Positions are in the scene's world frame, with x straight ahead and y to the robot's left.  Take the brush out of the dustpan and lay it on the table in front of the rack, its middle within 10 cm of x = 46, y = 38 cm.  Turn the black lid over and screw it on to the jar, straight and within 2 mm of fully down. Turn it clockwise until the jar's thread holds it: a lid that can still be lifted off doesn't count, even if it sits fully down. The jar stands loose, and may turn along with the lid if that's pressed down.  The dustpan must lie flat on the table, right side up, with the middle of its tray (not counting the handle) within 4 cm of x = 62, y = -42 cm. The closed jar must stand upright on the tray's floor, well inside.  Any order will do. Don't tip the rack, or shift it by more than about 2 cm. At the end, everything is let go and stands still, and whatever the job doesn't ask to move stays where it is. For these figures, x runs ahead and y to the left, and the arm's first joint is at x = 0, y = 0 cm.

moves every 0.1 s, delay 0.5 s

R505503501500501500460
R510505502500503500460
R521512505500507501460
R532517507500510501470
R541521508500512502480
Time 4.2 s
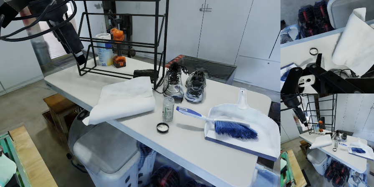C533 R458544359518596520440494580089e334487303

R546523508500513503491
R549522508500514503500
R550521509501515503500
R550520510501515503500
R550520510501515503500
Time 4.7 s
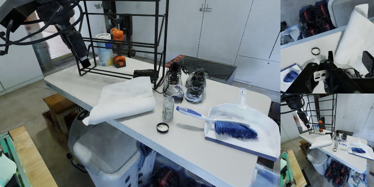C533 R462547361519596519444494583050e337484305

R550520509501514503500
R551520509501514502500
R551520509501514502500
R551520510501515502500
R551520510501515502500
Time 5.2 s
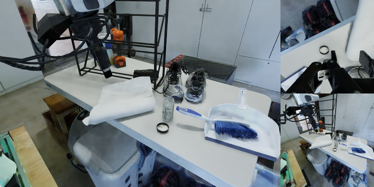C533 R476556363519597516459493591046e352477314

R551521510500515502500
R552521510500514503500
R552521511501514503500
R553521511501514502500
R553521511501515502500
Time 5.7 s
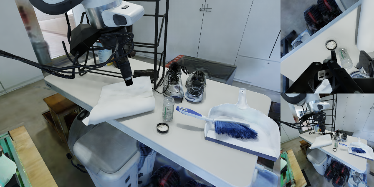C533 R492565366519597513474492596046e368473324

R552522511500515502500
R552521511500515502500
R553521511501514501500
R553521511501514501500
R553522510501514501500
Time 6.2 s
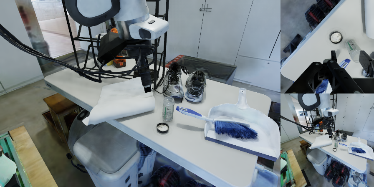C533 R507573369517598511491491599046e385474335

R553522509501515502500
R553522509501515502500
R552522509500515502500
R550522510500514503500
R547520510500513503500
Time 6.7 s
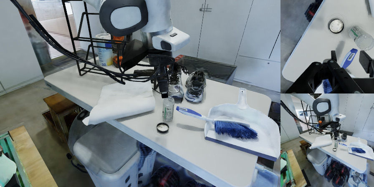C533 R522581373516598508508491599046e400479345

R537514508501510503500
R533512507501509503500
R528509506501508503500
R525507505501508503500
R522506505501507503500
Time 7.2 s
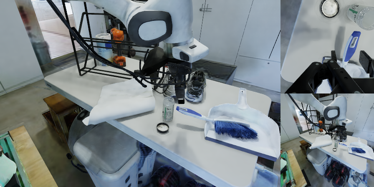C533 R538590376517598505525491597046e415489353

R518505504501506502500
R513503503501504502500
R511502503501503502500
R510501503502503502500
R511501503502504502500
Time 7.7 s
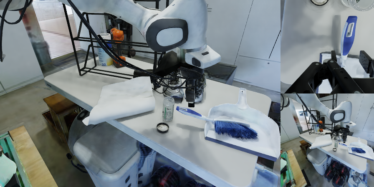C533 R548596378515599503534492594046e424497357

R511502503502504502500
R510502503501504502500
R508501502501503502500
R505500502501502502500
R503498501501502502500
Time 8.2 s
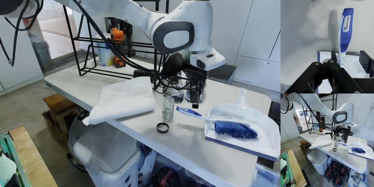C533 R552598379515599503537492592046e428502358

R502497501502502502500
R501497501502502502500
R501497501
R501498500
hold
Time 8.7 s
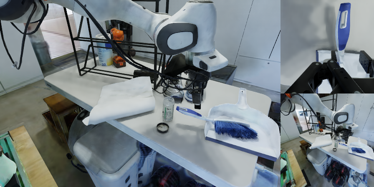C533 R555599379515599502540492591046e430505359

hold
hold
hold
hold
hold
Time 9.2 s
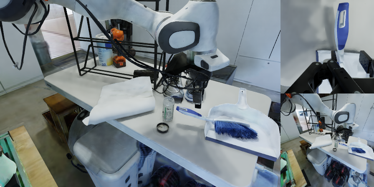C533 R555598379514599503541491591046e430505358

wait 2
R502506499
R505513497500499500500
R508528496
R511540495499498499500
R513546497
R514548500500497498500
R513537502500497498500
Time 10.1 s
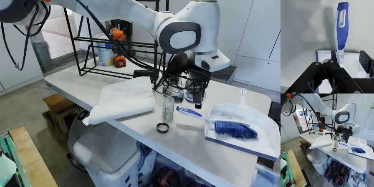C533 R555599379513599503542491591046e431506358

R512525502501497497500
R511511502501497497460
R509502502501497497460
R507498501501497497460
R506498501501497497467
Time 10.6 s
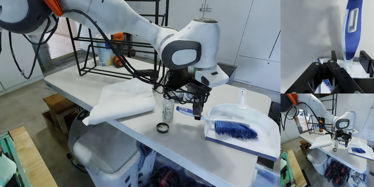C533 R556613378511599502543493590046e435512359

R505499501501497498476
R504499501501497498476
R504490500501498498476
R503481500
R501460500
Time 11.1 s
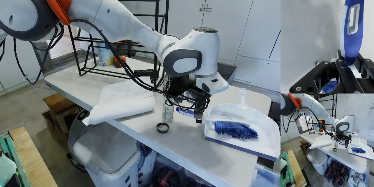C533 R558617378511599502542493590024e437516360

R498441501
R488433503
R479433504
R468447507498500502490
R458462511496500502490
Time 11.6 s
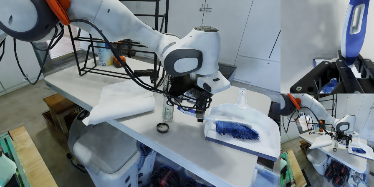C533 R560615378514599503541492591023e437515359

R449476514495501503490
R443483515495501503490
R442484514496502502490
R442483512496502501490
R443484511497503500490
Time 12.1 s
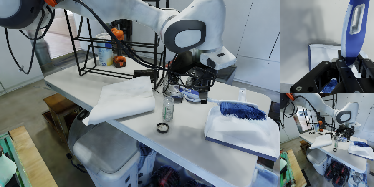C533 R559595382516598507539487591023e432507358

R444485511497503500490
R444489512497503499490
R444492512497503499490
R444495512497504498490
R444497512497504498490
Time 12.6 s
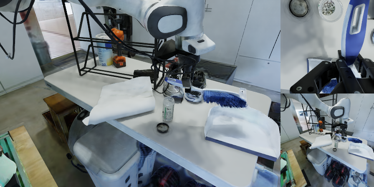C533 R545589392513599506538490592023e422497360

R444499512497504498490
R445499512497504498490
R446499512497504497490
R446499512497503497490
R446498513498503497490
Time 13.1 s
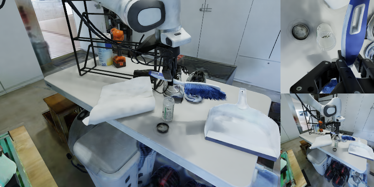C533 R529586401513599505539490592023e412489359

R446498513498503497490
R447498513498503497490
R447499514498503497490
R448499514499503497490
R448499514499503497490
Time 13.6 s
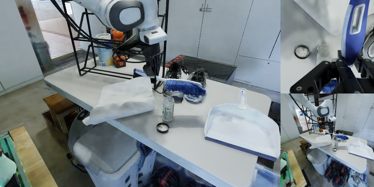C533 R513587409515599502541492591023e402483358

R449499514499503497490
R449499514499503497490
R450499514499503497490
R450499514499503497490
R451499514499503497490
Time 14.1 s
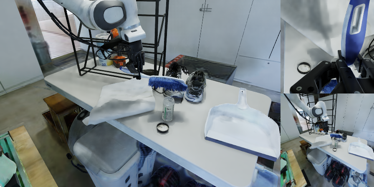C533 R497588418517599501543492590023e395479355

R452499514499503497490
R452499514499503497490
R452499513498503496490
R453499513498503496490
R453499512498503497490
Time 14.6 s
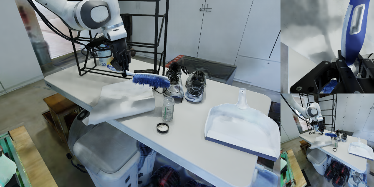C533 R481589427518598499544492589023e389477353

R453499512498503497490
R454499511498503497490
R454499510497504497490
R454498509497504497490
R454498509497504497490
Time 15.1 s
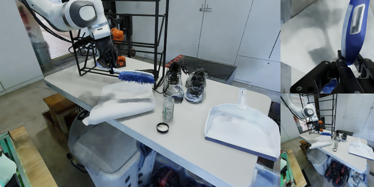C533 R465589437520598499546492588023e385476353

R455498509497503496490
R457500509496503496490
R458501509496503496490
R460505509496504496490
R462508511497504496490
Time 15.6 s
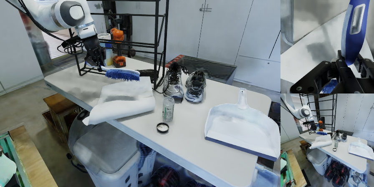C533 R449591447521598499548491588023e382476354

R464512513497504496490
R465516514496503496490
R466518515496503496490
R467519516496503495490
R467520517496504495490
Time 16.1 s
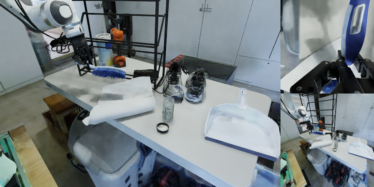C533 R432592454522597497549491587023e379476356

R468520518496504495490
R468519518496504495490
R468519518497503495490
R468519519497503495490
R468519518497503494490
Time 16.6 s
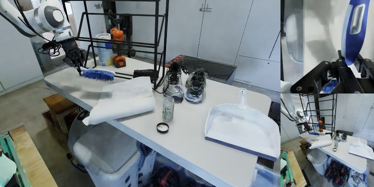C533 R417598461523597496550492586023e378478361

R468519519497503494490
R468519519497503494490
R469520519497503494490
R473520518497503494490
R482515513497503495490
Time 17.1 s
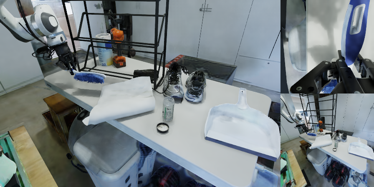C533 R403606469524597494552492585023e377482370

R488515510497503495490
R493514507498502495490
R495513505498502495490
R495512503498502495490
R495510502498501495490
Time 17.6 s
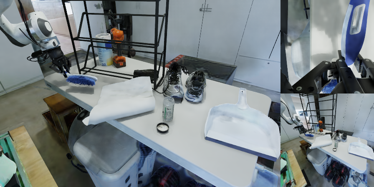C533 R389613477525597493553492584023e374487379

R497508502499501495490
R498507501499501495490
R498506501499501495490
R498506501499501495490
R499506501499501495490
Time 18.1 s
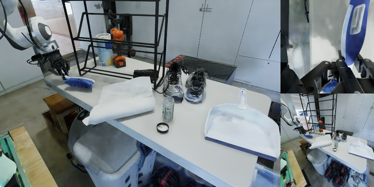C533 R385619480525596491555494584023e373491385

R500504500499501495490
R501502499499501495490
R501501498499501496490
R501501497499501496490
R502501497499501496490
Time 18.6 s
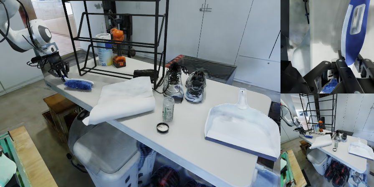C533 R383622481525596491555494584022e373493388

R502501497499501496490
R502501497499500496490
R502500497499500497490
R502499498
R503498499
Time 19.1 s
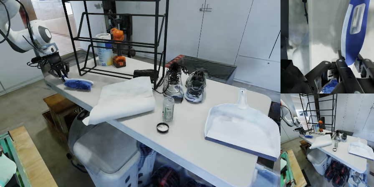C533 R382623482526596491555493583022e372494388

R503497500
R502498500
R501498500
hold
hold
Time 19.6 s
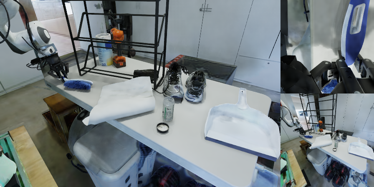C533 R382624481529595490555492583022e372494389

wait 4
R500499499500500500521
R500499499500500500521
R500499499500500500521
R499499499500500500514
R500486499
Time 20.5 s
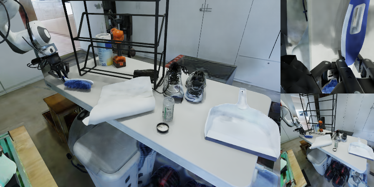C533 R383623481529595490555492583022e372494389

R501473498
R508461494501500501528
R514455490502500502528
R522460482502501503526
R529468474502502504516
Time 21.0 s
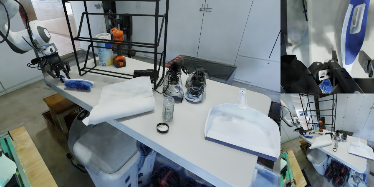C533 R383623481530595490555492583044e372494388

R533475469502502505506
R534479468502502506500
R532481469503502506500
R531481471505502506500
R530484472506502506500
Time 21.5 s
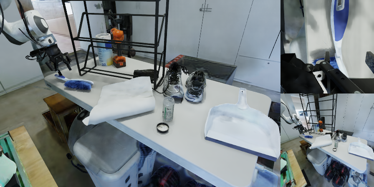C533 R388609481532595492555489583069e372488382

R530486473506501507500
R531490472506501507500
R533493473506501506500
R534497473506502506500
R535500473507502506500
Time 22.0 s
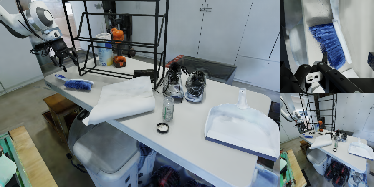C533 R402599471530595492558489581072e375481371

R535502474507502506500
R535503474507502506500
R535503474507502505500
R535503474507502505500
R536503475507502505500
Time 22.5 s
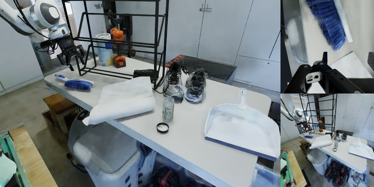C533 R417595461527596494560488579072e377477361

R536502475508502505500
R537502476508502504500
R537502476508501504500
R537501476507501504500
R537501476507502504500
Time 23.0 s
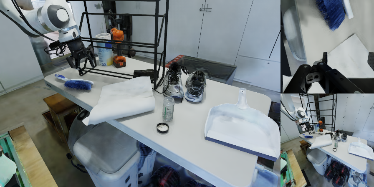C533 R432595451523597498563486576072e379475354

R538501476508502504500
R538501476508503504500
R538502475509503504500
R537502474510504504500
R536502472512505504500
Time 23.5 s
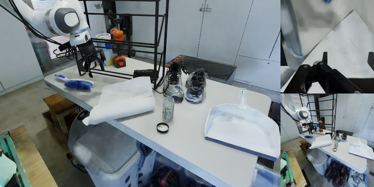C533 R447595441520598502566485574072e381475350

R535501471513506505500
R534501468514507505500
R534500467515508506500
R533500465516509506500
R532500464517510506500
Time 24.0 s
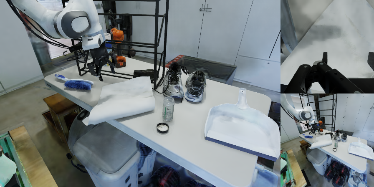C533 R461595431515599508570484570072e383474348

R532501462518511506500
R532501461518511506500
R532501460517511507500
R532502460516511508500
R533503461516511508500
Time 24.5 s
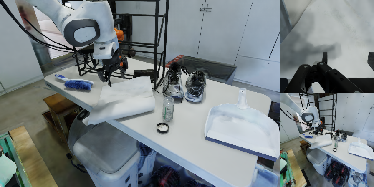C533 R473596420507597522577481560072e385474345

R536503462516512508500
R539504462516512508500
R541505461516512508500
R542507461515512508500
R543509461515512508500
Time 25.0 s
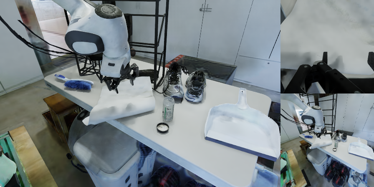C533 R483595405502591542586478545072e388475342

R543515464515512508500
R543520467515512509500
R543529470514512509500
R544536472514512509500
R544542475514512509500
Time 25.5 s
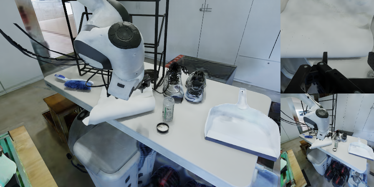C533 R492595391499580560594480529072e395476342

R542544477513512508500
R535538482510509506500
R531535485509508506500
R528529487508507505500
R527525488507507504500
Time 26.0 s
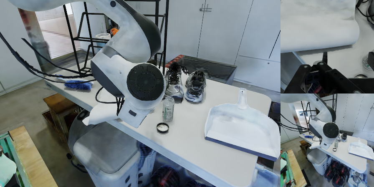C533 R503599381499566575598487512072e408483345

R524523487506507504500
R521521488505507503500
R519519489505506503500
R517518490505506503500
R517517490504506503500
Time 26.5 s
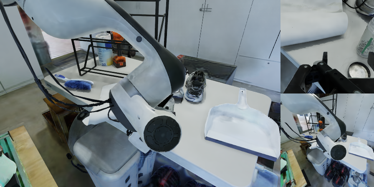C533 R511608376501555583600494503072e423493347

R516517489504506503500
R516517489504506503500
R514515490503505503500
R512513491502505502500
R510511492501504502500
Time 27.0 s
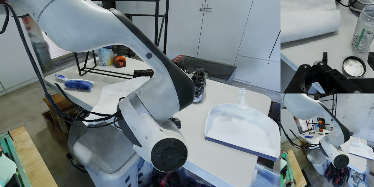C533 R515612375502550586600497499072e429499346

R509510494501504502500
R509509494501504502500
R508509493501504502500
R507509493501504502500
R506507494500503502500
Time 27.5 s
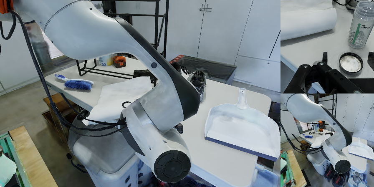C533 R517614373503548588600498497072e431502345

R504504497
R502501500
R501499502
R500499502
hold
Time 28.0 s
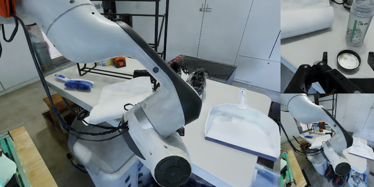C533 R518616372505547588600499495072e433503344

hold
hold
hold
hold
hold
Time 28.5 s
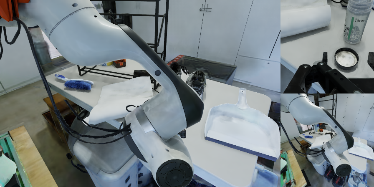C533 R519617372505547588600501494072e434504344

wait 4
R498499500
R498499500
R498499500
R498499499
R498498499
R499498499
R499498500
hold
hold
hold
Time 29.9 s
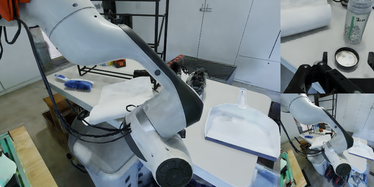C533 R519617372505547588600501494072e433504344

hold
hold
R501505503
R503509507
R504516514
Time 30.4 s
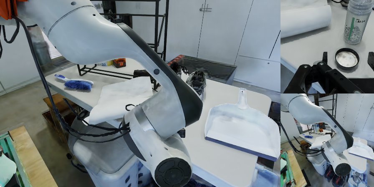C533 R519617372505547588600501493072e433503344

R506522519
R507522519
R507521515
R508515509
R509510504
R510507501502501498460
R510506501502501498460
R509506501502500498460
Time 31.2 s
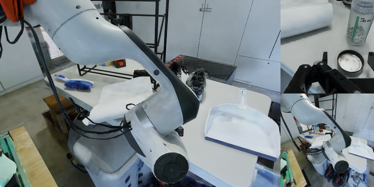C533 R518620376505548587600501494072e434504346

R506507500501500499460
R503508500501499499460
R501508500500499500462
R502500496500500497472
R504493493500501494482
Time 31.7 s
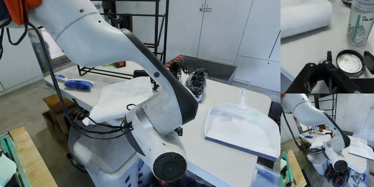C533 R519621378506548588600501493054e434505347

R507474486500502488493
R508455481501503483500
R506448481502503483500
R502446483503504485500
R496458490499493469500
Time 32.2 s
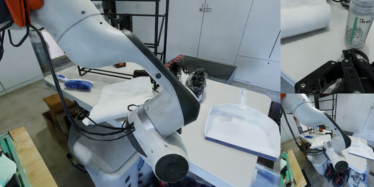C533 R520621378506546588600499494003e435506346

R492472495494483454500
R490484499494483459500
R491489501492479453500
R492491501491477447500
R493490501492481456500
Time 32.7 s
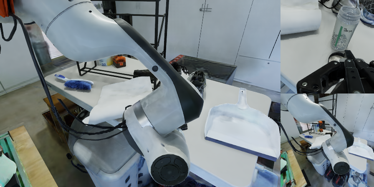C533 R526611373515544588598480493000e432502344

R494489501491479451500
R494488501491476447500
R494488501493481456500
R494487500492478451500
R495487500491476446500
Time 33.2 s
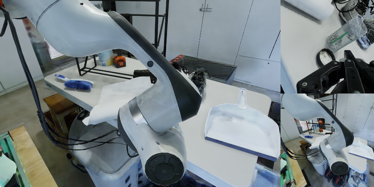C533 R525608372517543589569431520000e430499343

R495487500492481456500
R495487500491479451500
R495487500490476446500
R495487500492480455500
R495487499492478450500
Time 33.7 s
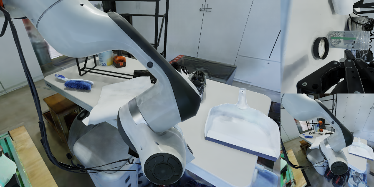C533 R525609372517543589510410542000e430499342

R495487499491476445500
R495487499493480455500
R495493500495485465500
R495499500496489474500
R495507501496490475500
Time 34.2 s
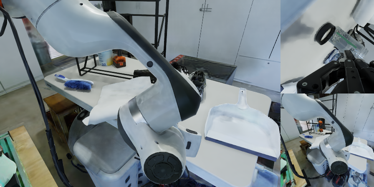C533 R525609372517543588446429545000e430499342

R496514500496490475500
R496521500496490475500
R497524500496490475500
R498525499497492481500
R500524499498495487500
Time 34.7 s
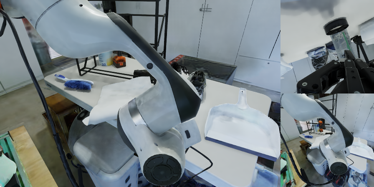C533 R524610372517543589411468533000e430499341

R502516499499497493500
R504509499500499495500
R504505499499499497500
R502505499
R502505499499500499540
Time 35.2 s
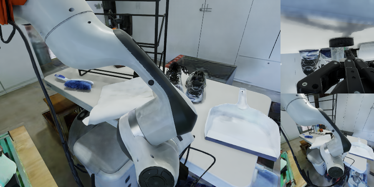C533 R522619372518543589403495522000e433503341

R501505498499500499540
R501505498499500499540
R501505497499500499540
R502505496499500499540
R502505496499500499538
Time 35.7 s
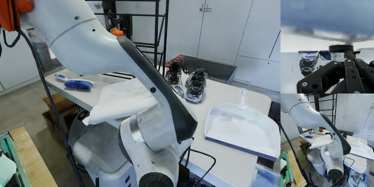C533 R523621373518542589402499521001e435505341

R501503496494498498528
R501498497490495497519
R500491499484491496509
R497485500480487496500
R495482499476485496500
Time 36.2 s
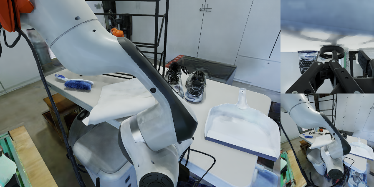C533 R523622373518542589402499521046e435505341

R493480498474485497500
R493478497474485497500
R492477496475486497500
R492478496475487497500
R492479495475487497500
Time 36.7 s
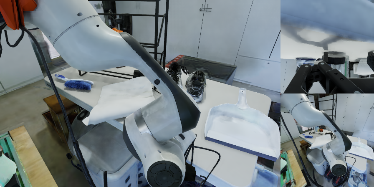C533 R524624371514553583401506513070e434505343

R492481495475487498500
R493482496475488497500
R493483496475488497500
R493483496475488497500
R493483496475488497500
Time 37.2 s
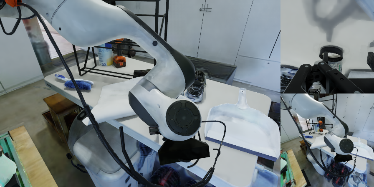C533 R524621370503577564401512490070e429500350

R494483496476488497500
R494483496476488496500
R494484495476488496500
R495485495479491496500
R494486495482493497500
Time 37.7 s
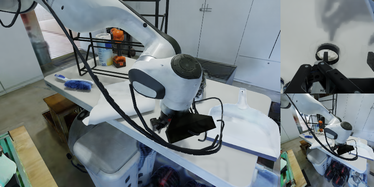C533 R524619369498593537406510469070e423497358

R494489493488497498500
R494492491493500499500
R494493490496501500500
R494494490497502500500
R494493491498502500500
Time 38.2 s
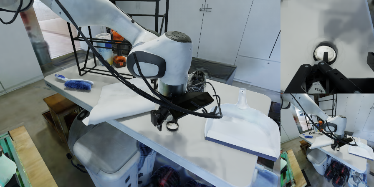C533 R524617370499600508413503451070e419497365

R494493493
R494493496
R494494499
R494494501
R495495502
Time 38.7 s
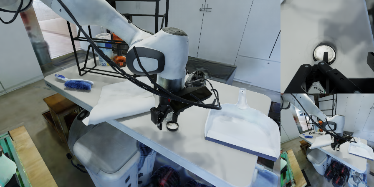C533 R524616369500600502415501448070e417497367

R497496501
hold
hold
hold
R502502500
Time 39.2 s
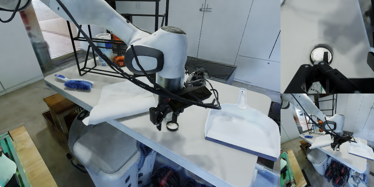C533 R523615368500600500414500449070e416496367

R502502500
R502502500
R502502500
R502502500
R502502500
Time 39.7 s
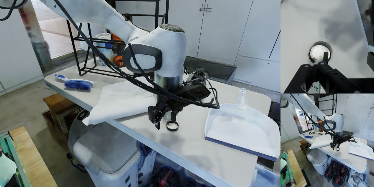C533 R522614368500600501414500449070e415494366

R502502500
R502502500
R502502500
R502502500
R502501500
R502501500
R502500500
R502499500
R502499500
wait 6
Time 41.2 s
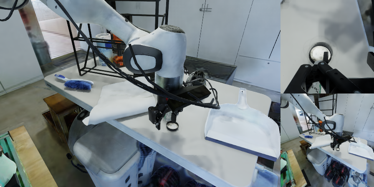C533 R522614368500600500414500449070e415495366

R499491501
R499482500
R499474500
R496467499
R493472499501524502500
R491479500501547502500
R490487500501565502500
R490493502500573502500
R491496504501577501500
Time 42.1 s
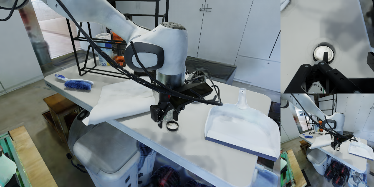C533 R524612368502600500415501448070e415495366

R492499504501579501500
R493501503501580501500
R493502503501580501500
R494501502501580501500
R495500502501580501500
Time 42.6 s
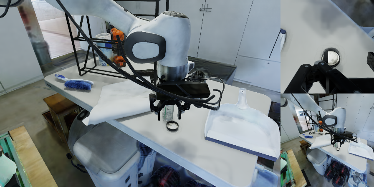C533 R524606367501600500400501507070e413493366

R495499502500580501500
R496499502500580501500
R496498503500580501500
R497498503500580501500
R499497504503559503500
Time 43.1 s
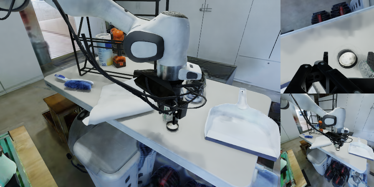C533 R524606367501600500451501587070e412495371

R500497505505538504500
R502497506511525507500
R503496506516520510500
R505496506520519512500
R507495506521518512500
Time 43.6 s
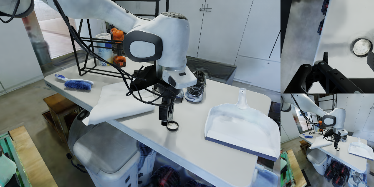C533 R523606367500600500545500590070e411498376

R508495508522518512500
R508495511522517513500
R507496513522517513500
R507497513521517513500
R508497513521517513500
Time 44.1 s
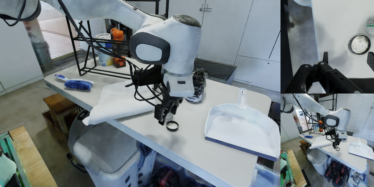C533 R523607368493599515570494571070e416500374

R508497513521516513500
R508496513521516513500
R508496512521516514500
R508495511521516514500
R508495511521516514500
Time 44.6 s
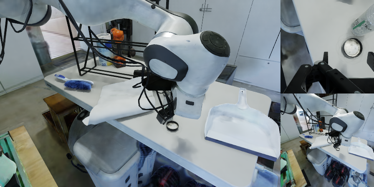C533 R526606369485589543584488553070e426503364

R509495511521516514500
R508495511521516514500
R508501510519515513500
R507506509517513512500
R505513508512509509500
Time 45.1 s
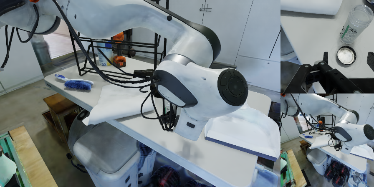C533 R528606371484573567594489534070e433508355

R503516507508506507500
R502515507505503505500
R502512507504502504500
R502507506503502503500
R502506505503502503500
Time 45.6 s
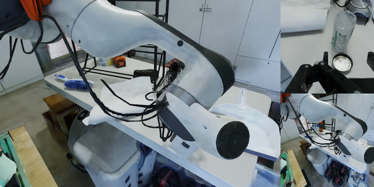C533 R531608373490553584599495515070e439513349

R502505504502502502500
R502506503502501502500
R502507503
R503507503
R503504503
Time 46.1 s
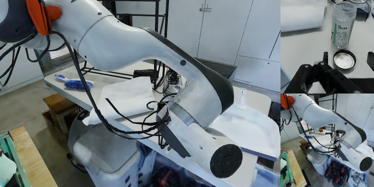C533 R531614374491549587599498512070e441517347

R503502503
R502499503
R502498503
R502498503
R502498503
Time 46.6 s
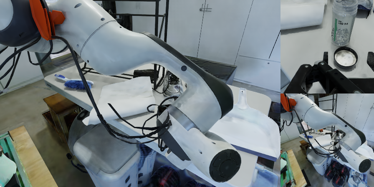C533 R531617374490549587599499512070e442519347

R501498503
R500499502
hold
hold
hold
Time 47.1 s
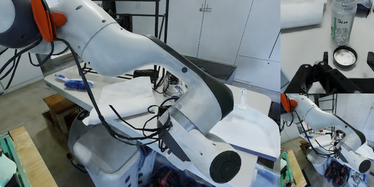C533 R531618374490548587599499511070e443519347

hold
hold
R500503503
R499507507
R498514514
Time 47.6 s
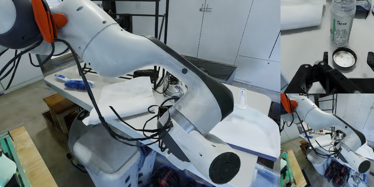C533 R531617375491547588599499511070e443520347

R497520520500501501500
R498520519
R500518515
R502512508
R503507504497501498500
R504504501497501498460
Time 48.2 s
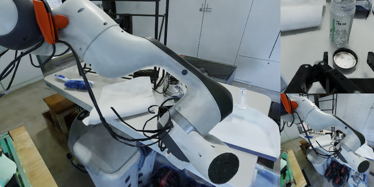C533 R531619376490546588599500511070e443521347

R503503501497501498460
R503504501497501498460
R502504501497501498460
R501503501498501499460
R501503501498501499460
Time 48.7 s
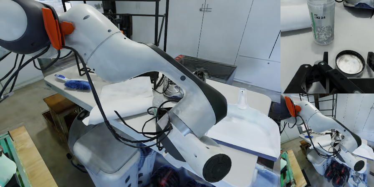C533 R530623380489545589599502511069e444523349

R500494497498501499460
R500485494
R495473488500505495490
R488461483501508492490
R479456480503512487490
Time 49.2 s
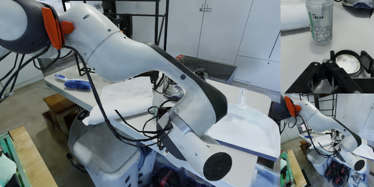C533 R531623381490546588599501511049e444522349

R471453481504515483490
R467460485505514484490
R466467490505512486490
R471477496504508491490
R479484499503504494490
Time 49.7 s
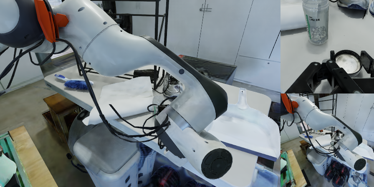C533 R533618377496548588600496506049e441518349

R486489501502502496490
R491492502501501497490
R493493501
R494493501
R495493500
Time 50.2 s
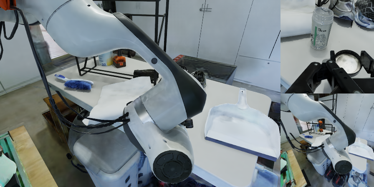C533 R527608372516544588598481491049e431502348

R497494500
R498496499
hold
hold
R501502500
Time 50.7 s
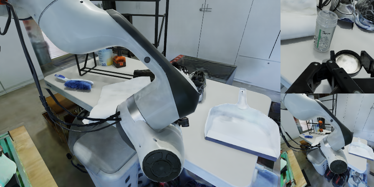C533 R524607372518543588597480490049e429499348

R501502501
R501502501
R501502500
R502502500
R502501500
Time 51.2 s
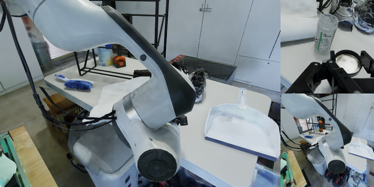C533 R523605372519542589597478490049e427498347

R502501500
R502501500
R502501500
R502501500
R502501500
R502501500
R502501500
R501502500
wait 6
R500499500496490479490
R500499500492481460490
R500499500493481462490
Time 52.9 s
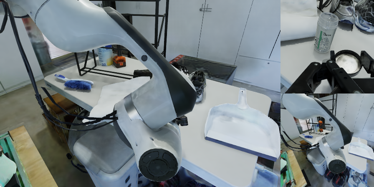C533 R524606372519543588597478490049e428498348

R499500499491477453490
R499500499489475447490
R499501499491479455490
R499501499490476450490
R499500499489474445490
R500500498491479455490
R500500498490477450490
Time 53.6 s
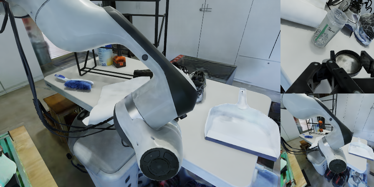C533 R524605373518543589580441512049e428498348

R500499498490474445490
R500499499491479454490
R500499499490476449490
R500498499489474444490
R500498499491479454490
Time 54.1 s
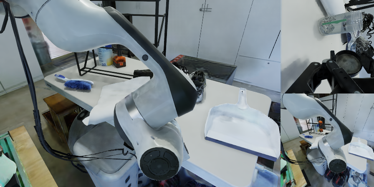C533 R524606373518543589526411538049e428498347

R500498498491477449490
R500497498490474444490
R500497498491479453490
R500503498493484464490
R499510499495488473490
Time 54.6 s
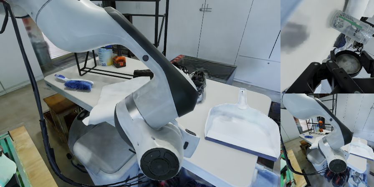C533 R524606373518543589458422546049e428498347

R499518499496488474490
R499526498495488473490
R500530497495488475490
R501529497496490477490
R502524497497491481490
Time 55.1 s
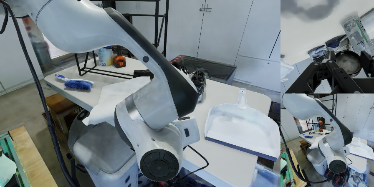C533 R524607373518543589415461536049e429499347

R502519498498494486490
R502514498499496490490
R502510499500497493490
R501508499500497495490
R501508499500498495490
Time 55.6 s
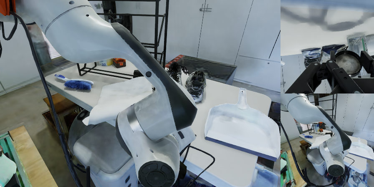C533 R523616372519543588404488526049e432502347

R501506499501498496490
R501505499501498496490
R501505499501498497490
R501503499501499497490
R501501499501499497490
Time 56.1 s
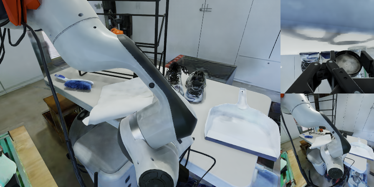C533 R523621372519543588403496522049e435506347

R500499500501499497490
R500499500501499497490
R500499500501499497521
R500499500501499497521
R500499500501499497521
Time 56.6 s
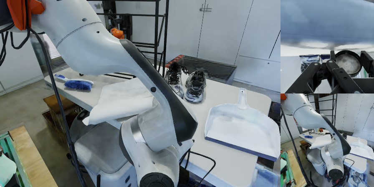C533 R523624372518544588403497522049e436508347

R500499499501499498515
R500499499501499499506
hold
R499497500496497499500
R498496499491494498500
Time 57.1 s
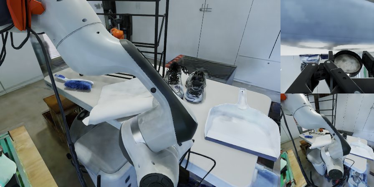C533 R523624372519543588402498522059e436508347

R497494498484490498500
R496492497477487498500
R496489497473486497500
R496485498472486497500
R495484497472487497500
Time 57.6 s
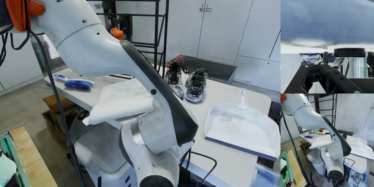C533 R524623372519542589402500521070e436508347

R495485494472488497500
R495486492472488497500
R495487492472488497500
R496488492472488497500
R497488493472489496500
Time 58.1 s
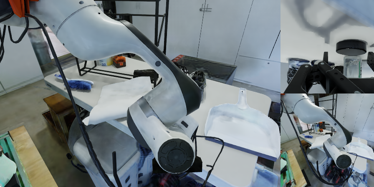C533 R524622371508562578400509503070e432504351

R498489494472489496500
R498489494473489495500
R499489494473489495500
R499489494473489495500
R500488494473489495500
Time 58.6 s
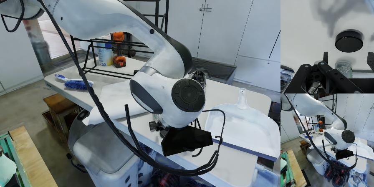C533 R523619370499583556402511481070e426500358

R501488494473489494500
R503489494477491494500
R503490494480492494500
R503493493486496495500
R503495492491499496500
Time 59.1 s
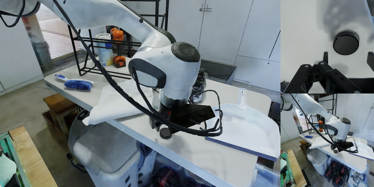C533 R522618369495596527408506461070e420499366

R503495492494501497500
R503495491496502497500
R503494493496502497500
R503493495496502497500
R501494497497502498500
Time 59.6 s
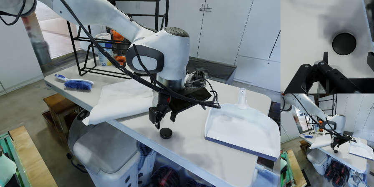C533 R522616370497600505415500448070e416499372

R499496500
R498498501
R498499500
R498499499
R498499499
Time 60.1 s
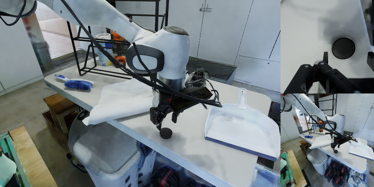C533 R523615368499600501414500448070e416499373

R499498500
R499498501
R499498502
R499498501
hold
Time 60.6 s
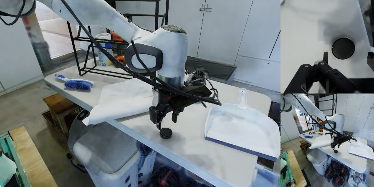C533 R523615368500600499414499449070e415499373

hold
hold
hold
hold
hold
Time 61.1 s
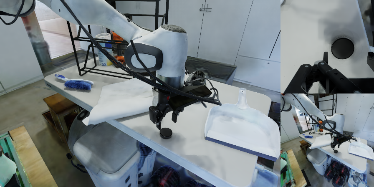C533 R523614368500600500414500450070e414498373

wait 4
R501508500
R502516501
R502529501
R504539501
R506537500
R507531499
R508521499
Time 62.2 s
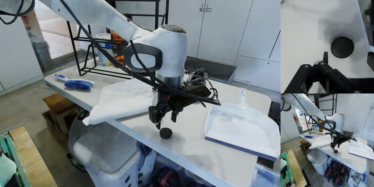C533 R522615368499600500414500449070e415498373

R508512500
R509507501
R509505501
R509505501501500498460
R509505501501500499460
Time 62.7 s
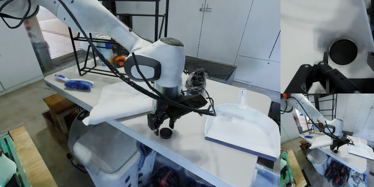C533 R521624369498600499414498449070e417501373

R508505500501499499460
R506505499500499499460
R504504499500500500460
R504504499499500500460
R504494499499497500460
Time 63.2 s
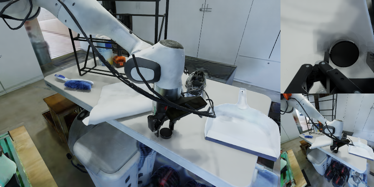C533 R521625369499600500414499449062e418502374

R504483499499495500490
R504461499499490500490
R501441498499487500490
R495424498500484502490
R490415500500483502490
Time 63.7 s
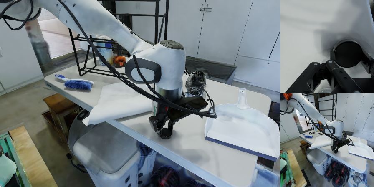C533 R522625369499600501414500449049e418502374

R486425507501484503490
R483439514500484503490
R482465526499486503490
R482484534498487503490
R482498541497488503490
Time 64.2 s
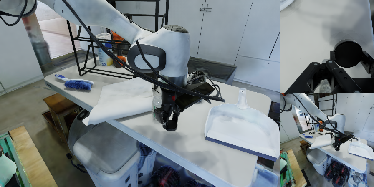C533 R527612369502600500421501438049e416498371

R484503540496489503490
R487502528496491503490
R491501521496493502490
R493501515496494502490
R493501513496495502490
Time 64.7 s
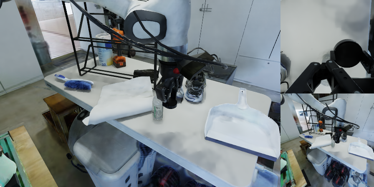C533 R525594377502600503433504425049e410490365

R493501512496495502490
R494501510496495502490
R494500506496497502490
R494500504496497502490
R494500504496497502490
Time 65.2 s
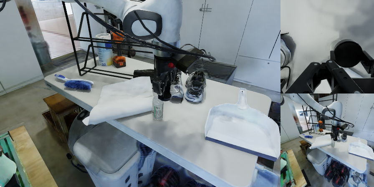C533 R522595389502600504441504419049e409491367

R494500505495497502490
R494500506495497502490
R494501504495497502490
R494501501496498502490
R494501498496499502490
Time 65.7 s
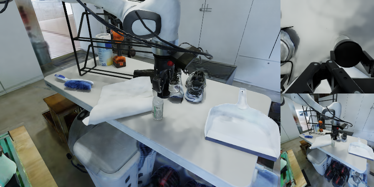C533 R522595394502600504444504417049e409491368

R495500497496499502490
R495499496496499502490
R495499496496499502490
R496500497496500502490
R497500498497500501490
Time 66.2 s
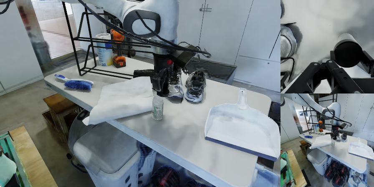C533 R521595397502600504446504416049e409492369

hold
hold
hold
hold
hold
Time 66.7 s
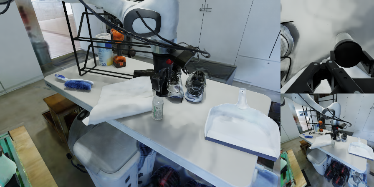C533 R520595396500600501448501415049e409492369

hold
hold
hold
hold
R495500501500498500490
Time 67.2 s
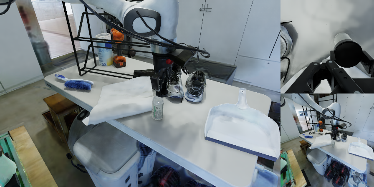C533 R520595396500600500447500415049e409492370

R491500501500496500490
R484500501500494500490
R479500500501492500490
R476499499502491500490
R477497498503491500490
R480496498503492499490
R485496498504494499490
R486497499504494498490
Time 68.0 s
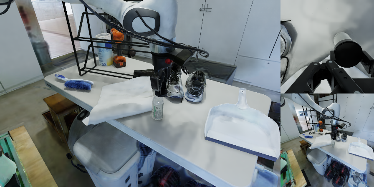C533 R519596396500600498449498414049e408492370

R487498499503494498490
R486499499503493498490
R485499500503493498490
R488499500503494498490
R491498500504495498490
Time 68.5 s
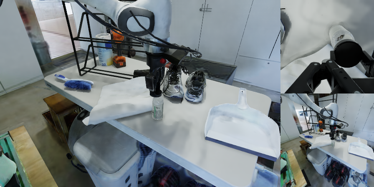C533 R513595396498600497454496411049e405489369

R494498500504496498490
R495498500504497498490
R496499500503497498490
R496499500503497498490
R495499500503497499490
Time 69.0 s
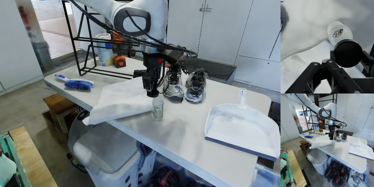C533 R510595396498600497458496409049e404488367

R496498500
R497498501
R499499502
R500501502
R501502502
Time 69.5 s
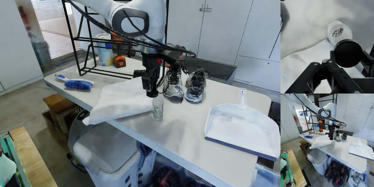C533 R510595396499600498460498409049e403487366

R502502501
R503501500
R503501499
R503501499
R503501499
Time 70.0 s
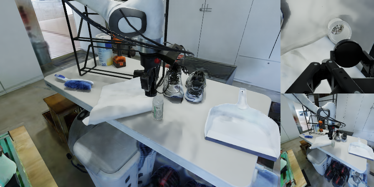C533 R509595396500600500461500408049e401485364

R503501499
R503501499
R503501500
R502501500
R502501501
R502500501
R502500501
hold
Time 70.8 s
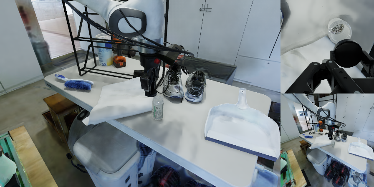C533 R508595396500600500461500408049e402485364

hold
hold
hold
hold
R504501500
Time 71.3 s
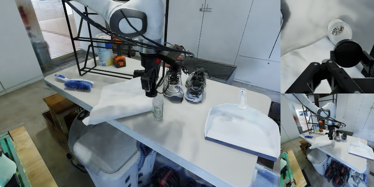C533 R509595396500600500461500408049e402486364

R510503500
R513506500
R514509500
R512510501
R510509502
R509508502
R507507503
R505508503
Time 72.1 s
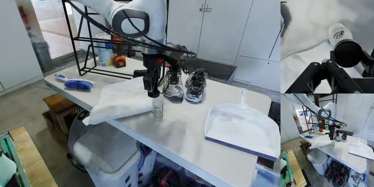C533 R512596395501600499460500408049e404487365

R503507502
R501505502
R501503502
R500501502
R500500502e502499496
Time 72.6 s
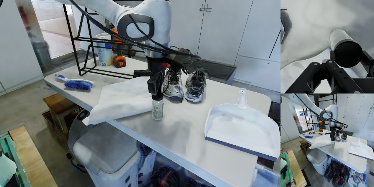C533 R516599395501600499460499409049e407490368

R500499502
hold
R500498500
R499498501
R498498501
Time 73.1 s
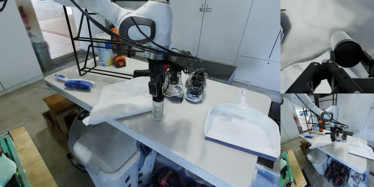C533 R516601395500600499460499408049e408491369

R497499501
R498499501
R498499500
R498498500
R498498500
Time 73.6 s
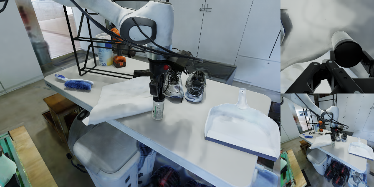C533 R517601395500600500461500408049e409491368

R498499500
R498499500
R498500499
R498501499
R498501499
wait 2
R499501500500524500490
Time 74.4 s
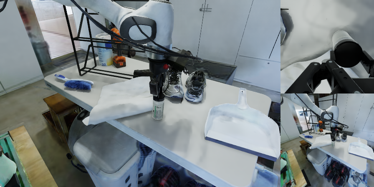C533 R517600396500600500461500408049e408491368

R499502500500548500490
R500503500499568500490
R501505500498577500490
R504507502497565499490
R506509502497551499490e501511516
R507510502496555499490e502512517
R508510501496566499490
R510509500496576499490
R510506501496580499490
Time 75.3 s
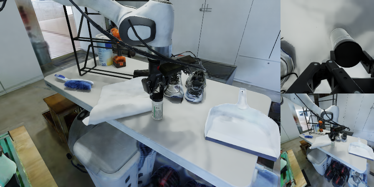C533 R515600396499600503415500448049e408491369

R510507500496566499490
R510506500495552499490
R509505499495556499490
R509505499495566500490e499515521
R508505499494575500490e498516522
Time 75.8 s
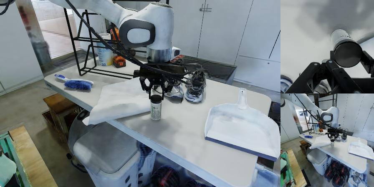C533 R515602396498600503403497524049e407493372

R507504499494579500490
R506506499495567500490
R506505498495553499490
R506505498494556500490
R506506497494566500490
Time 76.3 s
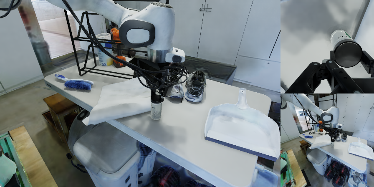C533 R516602396499600504448496585049e406495376

R506506498494575500490
R506506499494579500490e495520525
R505505499493565500490e495517521
R503505499494551500490
R502504499495556500490
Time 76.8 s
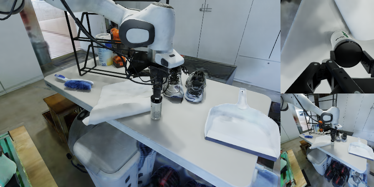C533 R517602395499600505525496597049e405497380

R502506499495566500490
R502504498494575500490
R502506499494579501490
R502508499493566500490e494521523
R502507499493551500490e494518519
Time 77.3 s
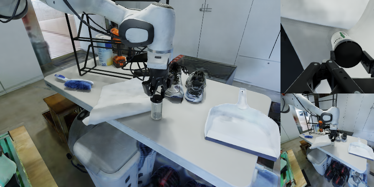C533 R517603395499600504588499547049e403500384

R501506499493555500490
R501505498494565501490
R501505498494551500490
R502507498494532500490
R502506499494515499490
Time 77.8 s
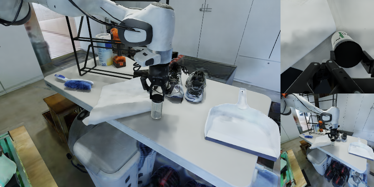C533 R516602395499600505593503464049e401503389

R501506499495508499490
R500500500500500500490
R500500500500500500490
hold
hold
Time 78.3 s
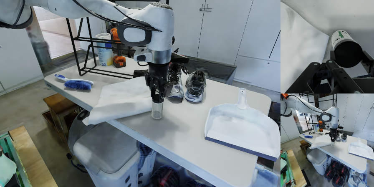C533 R516602395499600504558504419049e400506391

hold
Re500500500
Re500500500
hold
R501500501499500500531
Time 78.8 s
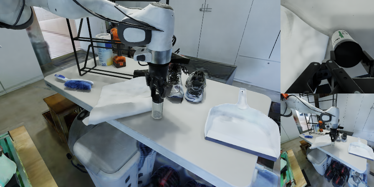C533 R516602395499600505556505417049e400506392

R501500501499500500531
R501500501499500500531
R502499500499500499523
R503497499499477498514
R503496499499455497500
R503496500500437496500
R504495502502429496500
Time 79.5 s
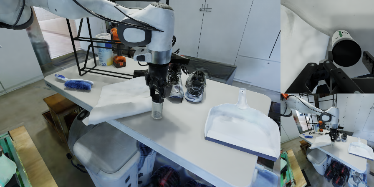C533 R516603395499600505556505417061e400506392

R504493503504425496500e509472469
R503492503505423497500e510470465
R502490503505423498500
R501489503505423498500
R501489503505423497500
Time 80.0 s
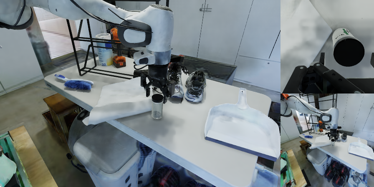C533 R515604394498600501585502448080e401506391

R500491503505422497500
R499493503504422497500
R498494501504422497500
R498495500504423497500e506480467
R498495500503423496500e506481467
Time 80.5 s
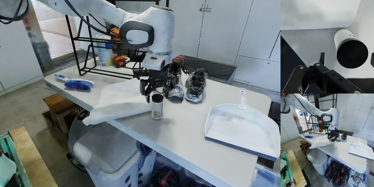C533 R517604394498600501591501541080e404500384

R498494499503423496500
R497493499503422496500
R497494499503422496500
R497496498503422496500
R497497498503423496500
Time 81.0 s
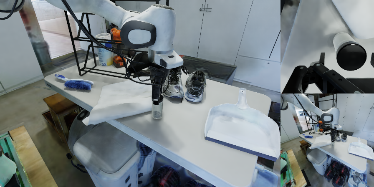C533 R517604395498600502516499599080e407496377

R498497497502423496500
R498497497502423496500
R498497497502422495500
R498497497502422495500
R498498497502422495500
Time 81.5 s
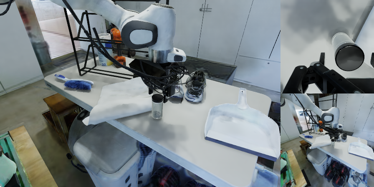C533 R517603396498600503426497567080e410492369

R498498497502423495500
R498498497502423495500e502492478
R500500497499445496500e502495485
R501502498496468497500
R501502499496485497500
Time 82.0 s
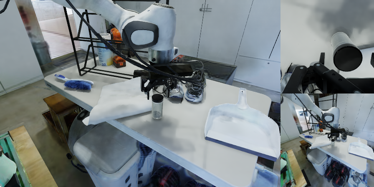C533 R517603396498600503403499475080e412491364

R501502501497493498500
R501502501499496498500
R502501499
R503501498
R503501498500499498460
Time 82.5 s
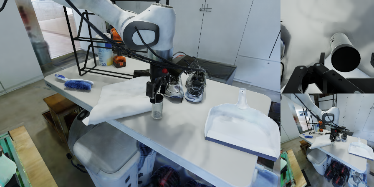C533 R517603395499600501444500417080e413490360

R502501498500500499460
R501501498500500499460
R500502498500500499460
R499501498500500500460
R499501498500500500460
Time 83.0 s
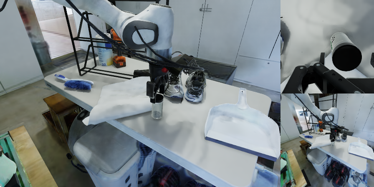C533 R517603396499600499448499415079e413490360

R498501498500500500460
R498501498500500500460
R498501498
R498501498
R498501499
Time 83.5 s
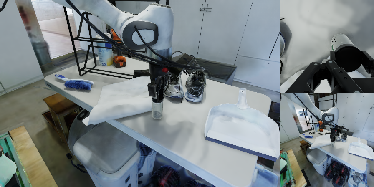C533 R517603396501600499448500414049e413490360

R499501499
hold
hold
hold
hold
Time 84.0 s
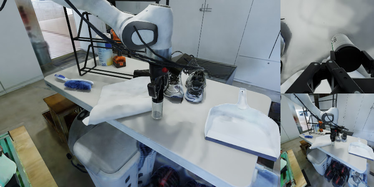C533 R517603396501600499448500414049e413490360

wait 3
R499501499500524501490
R499500499500548500490
R498500500500568500490
R497500505501577500490
R497501510502581499490
R499503512502583499490
R500502512502582499490
R501504513502561499490
R501506513501561499490
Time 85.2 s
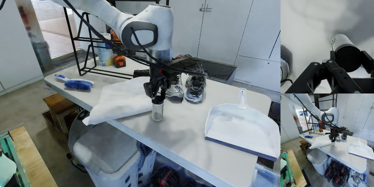C533 R517603393501600498418500443049e412490361

R501504513501567499490
R502503513501576499490e500508515
R501503513501581500490e499508515
R501502513502583500490
R501501513502585500490
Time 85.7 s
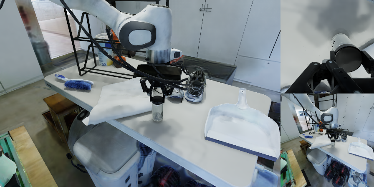C533 R516603392501600498405502532049e410490364

R502502513501585500490
R502503514501585500490
R502505514500585500490
R503505513500561500490
R502506512499536501490
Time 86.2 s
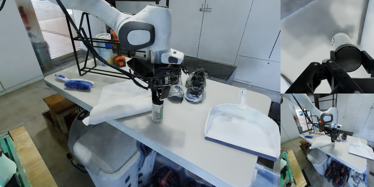C533 R516603392501600498468502595049e408490367

R502505512500518501490
R501504512500510501490
R500500500500500500490
R500500500500500500490
hold
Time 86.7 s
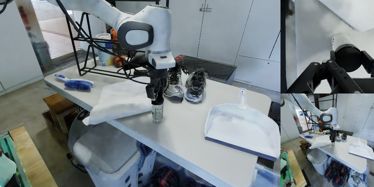C533 R516604393502600499557500582049e406492372

R500500503
R499500506
R499500508
R499500508
R500500508
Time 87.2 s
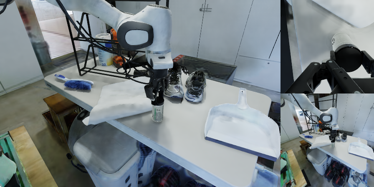C533 R517604391502600498564500577049e406492372

R501500506
R501500504
R502500503
R502500502
R502500501
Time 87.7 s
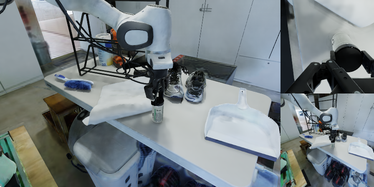C533 R516604391502600498563500577049e406492373

R502500501500500500527
R502500501500500500527
R502500501500500500527
R502499501500500500520
R503497500497498495510
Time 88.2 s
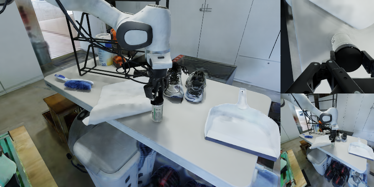C533 R516604392502600499564500577049e406492373

R503495499494497490500
R503496497489495484500
R500498495486494481500
R497500494484494479500
R496500494484494478500
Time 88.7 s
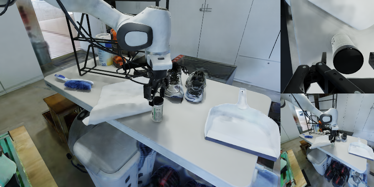C533 R516605393502600499564500577075e405493374

R497500492485494477500
R498501492485493477500
R499501491487494480500
R499501492489495483500
R499501492493497489500
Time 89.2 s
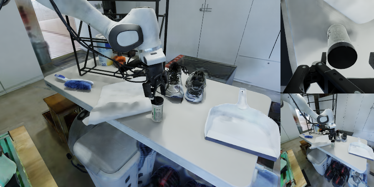C533 R519603394521597486557499582075e399493379

R500500493496499493500
R499499493498500496500
R499498494
R498498496500500498460
R497499497501500498460
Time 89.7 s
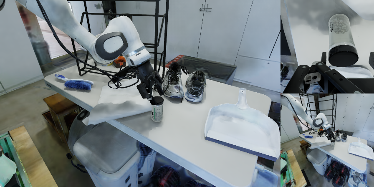C533 R518603393544586474550500587075e388495387

R496500498501500499460
R495501499501500500460
R496500501502500501460
R496500501502500501460
R497490501501499502460
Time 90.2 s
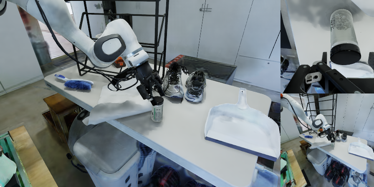C533 R519603392548583471550501587068e386498390

R498480501501499501460
R506468500501498501490
R512460498501497501490
R523464495500494502490
R534470493499492503490
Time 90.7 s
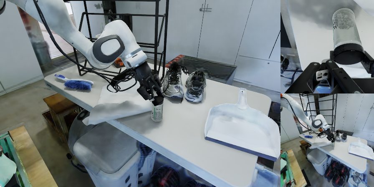C533 R519603391549582471550500587050e386497389

R544477491499490503490
R551482490499489503490e541498481
R554486491499488502490
R556487493499487502490
R557491495499486501490
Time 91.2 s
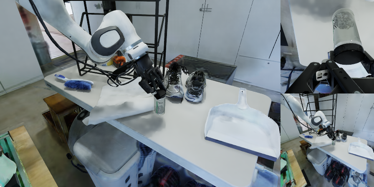C533 R522594390551582474547498588050e386493385

R557495496499486501490
R557500496500486500490
R557504496500487501490
R558508495500487501490
R560511494499487500490
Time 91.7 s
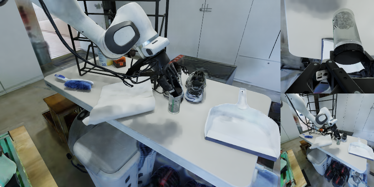C533 R537589385552583480537500593050e398492378

R561515493499488500490
R561518493499488500490
R562521493499488501490
R562522494499487501490
R561524493500488502490
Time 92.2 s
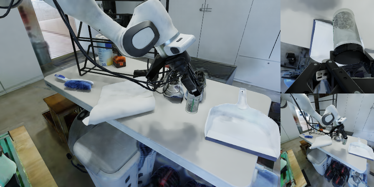C533 R554586381555583488522499598050e411495371

R560526493500488503490
R556532494500490503490
R550535496501492503490
R540536499501494503490
R532539501501495503490
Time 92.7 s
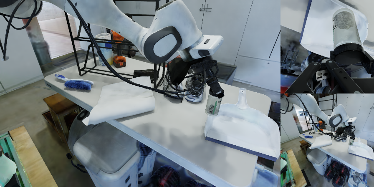C533 R572585377558581495508500600050e424502365

R525539503502496503490
R520538503502497504490
R516536502502498504490
R514533500502498504490
R511530500502498503490
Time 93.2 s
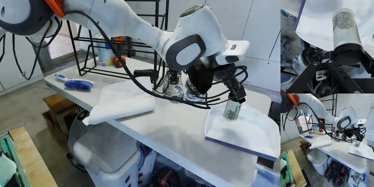C533 R588589373558581499499502600050e436514359

R508531500502498503490
R506532501503498504490
R505533501503498504490
R504532501503498504490
R503529500502498504490
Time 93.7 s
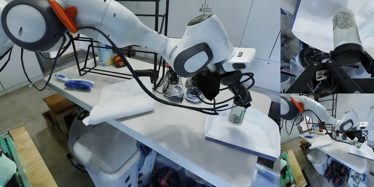C533 R593594374558581500497502600050e441523358

R503526500502499504490
R502524500502499503490
R502523500502499504490
R501523499502499504490
R502521499502499503490
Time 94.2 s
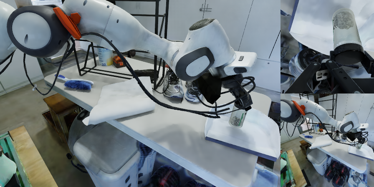C533 R595597374558581500497502600050e442526358

R503514500
R503506501
R501503502
R499503502
R498503502
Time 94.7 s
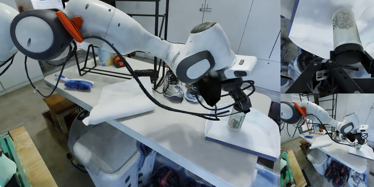C533 R594601373556583501497501600050e443528358

R497503501
R497502501
R497502501
R497502501
R497502501
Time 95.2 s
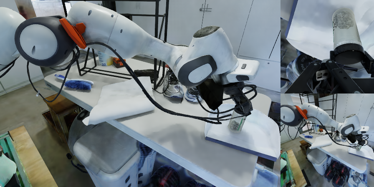C533 R596602373556583502496500600050e445531357

R497502501500500500518
R497502501500500500518
R497502501500500500518
R499500500500500500512
R499481498499499499500
R498466497498499499500
R489461499494494500500
R480462501490490502500
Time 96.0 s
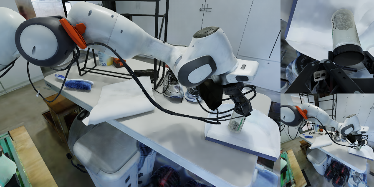C533 R595604374555583502496500600060e444531357

R468475502485486504500
R461486502481483505500
R456494501478482506500
R455498500478481506500
R456498499478480506500
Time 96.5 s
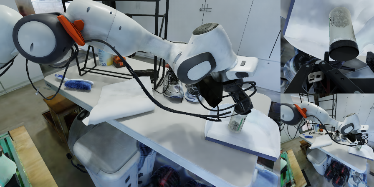C533 R595599375556583503492501600067e443528358

R457497499478480505500
R460499497478480504477
R462502497478480504477
R467507497478479504479
R472510496479480503490
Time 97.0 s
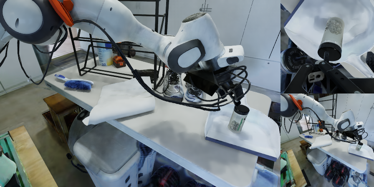C533 R584597380551586498470520593067e437518362

R481506494484485501500
R486505494487487500500
R489502493488489500500
R491500493489490500500
R493498494490491499500
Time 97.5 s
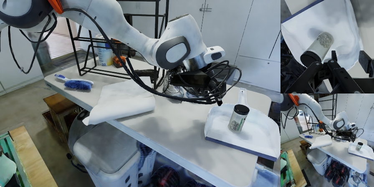C533 R571602383546588489445538574044e431511366

R495496495492492498500
R496495496492493498500
R496495495493493498500
R497495496493493498500
R498495496493494498500
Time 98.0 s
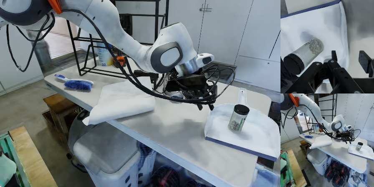C533 R565608384545588483433545558044e429510368

R499493495495496498500
R501490495496497498500
R503489495497498497500
R504488494498499497500
R504488494498499497500
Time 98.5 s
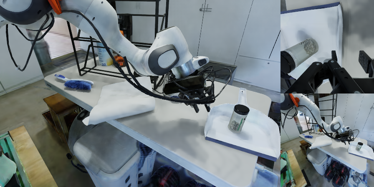C533 R562611384545587481428548549044e428510370

R504488495498499497500
R502490496
R500493498
R499496499
hold
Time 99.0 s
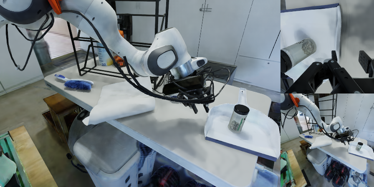C533 R562612384545587480426549546044e428510370

hold
hold
hold
hold
hold
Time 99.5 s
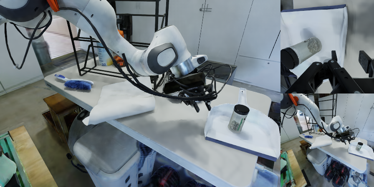C533 R562609383547585479426552544044e427509370

hold
R504507499
R508513497
R514524495500501500500
R520533492
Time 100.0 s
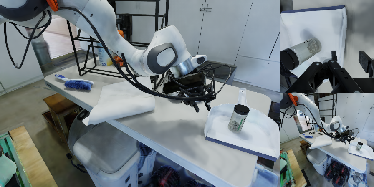C533 R562609383547585479427552545044e427509370

R522532493
R522527496
R518518501502501499460
R515510504502501500460
R512505506502501500460
R510504505502501500468
R508505504502501501479
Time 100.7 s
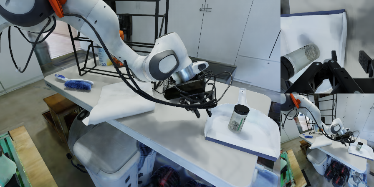C533 R564615380547585477427552545044e430512370

R507506503502501501489
R504504503502500501493
R500501502501500501493
R492496500500500502493
R485492499
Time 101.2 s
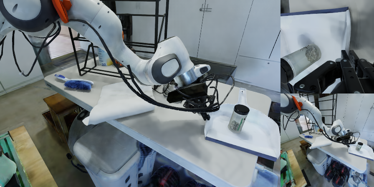C533 R566617380548585477428553545009e432515370

R473491498500501502493
R461490496500503502493
R449490494500504501493
R442490492500505501493
R439490491500505500493
R437489489500505500493
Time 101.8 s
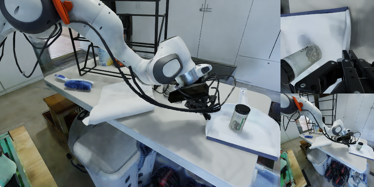C533 R567617380548585478429552546007e432516370

R437489487500505500493
R438489487501505500493
R439489487501505500493
R439489488501505500493
R444490489502504500493
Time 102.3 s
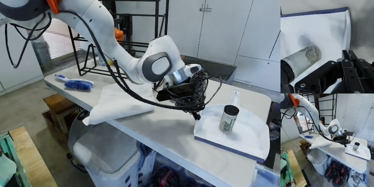C533 R555617380546585475431552550007e425509373

R448491491502503500493
R457493492
R465495492
R473499494
R480503494
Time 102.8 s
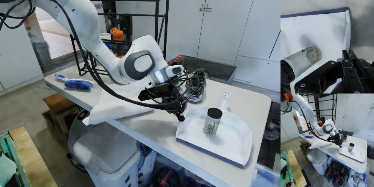C533 R539616377544585471434553554007e415501376

R484504495
R486504496
R486504496
R486504496
R486504495501501500531
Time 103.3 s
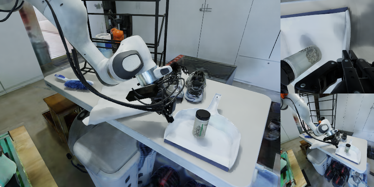C533 R529617376543585470435552556007e408496376

R486504495501501500531
R486504496501501500530
R490501497501500500520
R490488501501499500511
R489477505
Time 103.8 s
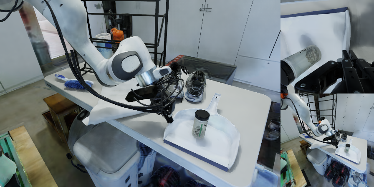C533 R529617376544585471435552556007e408496377

R485460509
R480448512
R478440510
R478436509
R481445505500501503500
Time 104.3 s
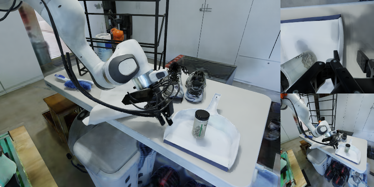C533 R525619375544585471436552557038e406495376

R485456502500501503500
R489473499
R493485498e497491481
R496493498
R498495499
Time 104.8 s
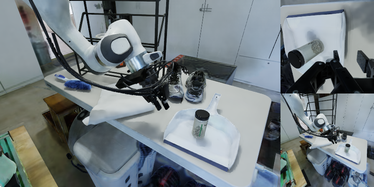C533 R521601380546584472436553556038e398486370

R500496499
R501495499
R503494499
R504494499
R503495500
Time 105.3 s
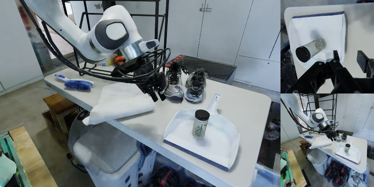C533 R517593380545585472436552556038e394481362

R502497500
hold
hold
hold
hold
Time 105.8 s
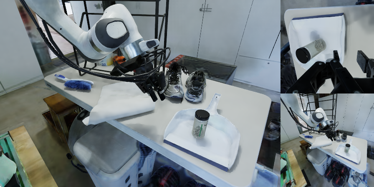C533 R517593380543586472436551557038e394481361

hold
hold
hold
hold
hold
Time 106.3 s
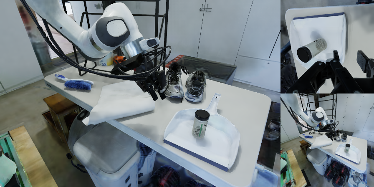C533 R517592380543586472436551557038e394481360

hold
hold
hold
hold
hold
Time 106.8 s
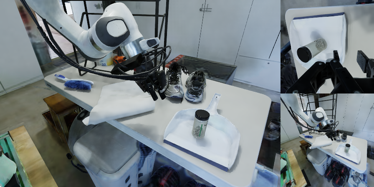C533 R517592380543586472436551557038e394481360

hold
hold
hold
hold
hold
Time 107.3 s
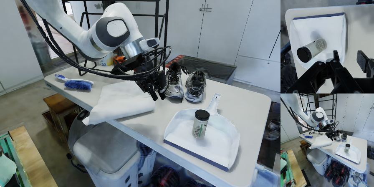C533 R517592380543586471436551557038e394481360

done
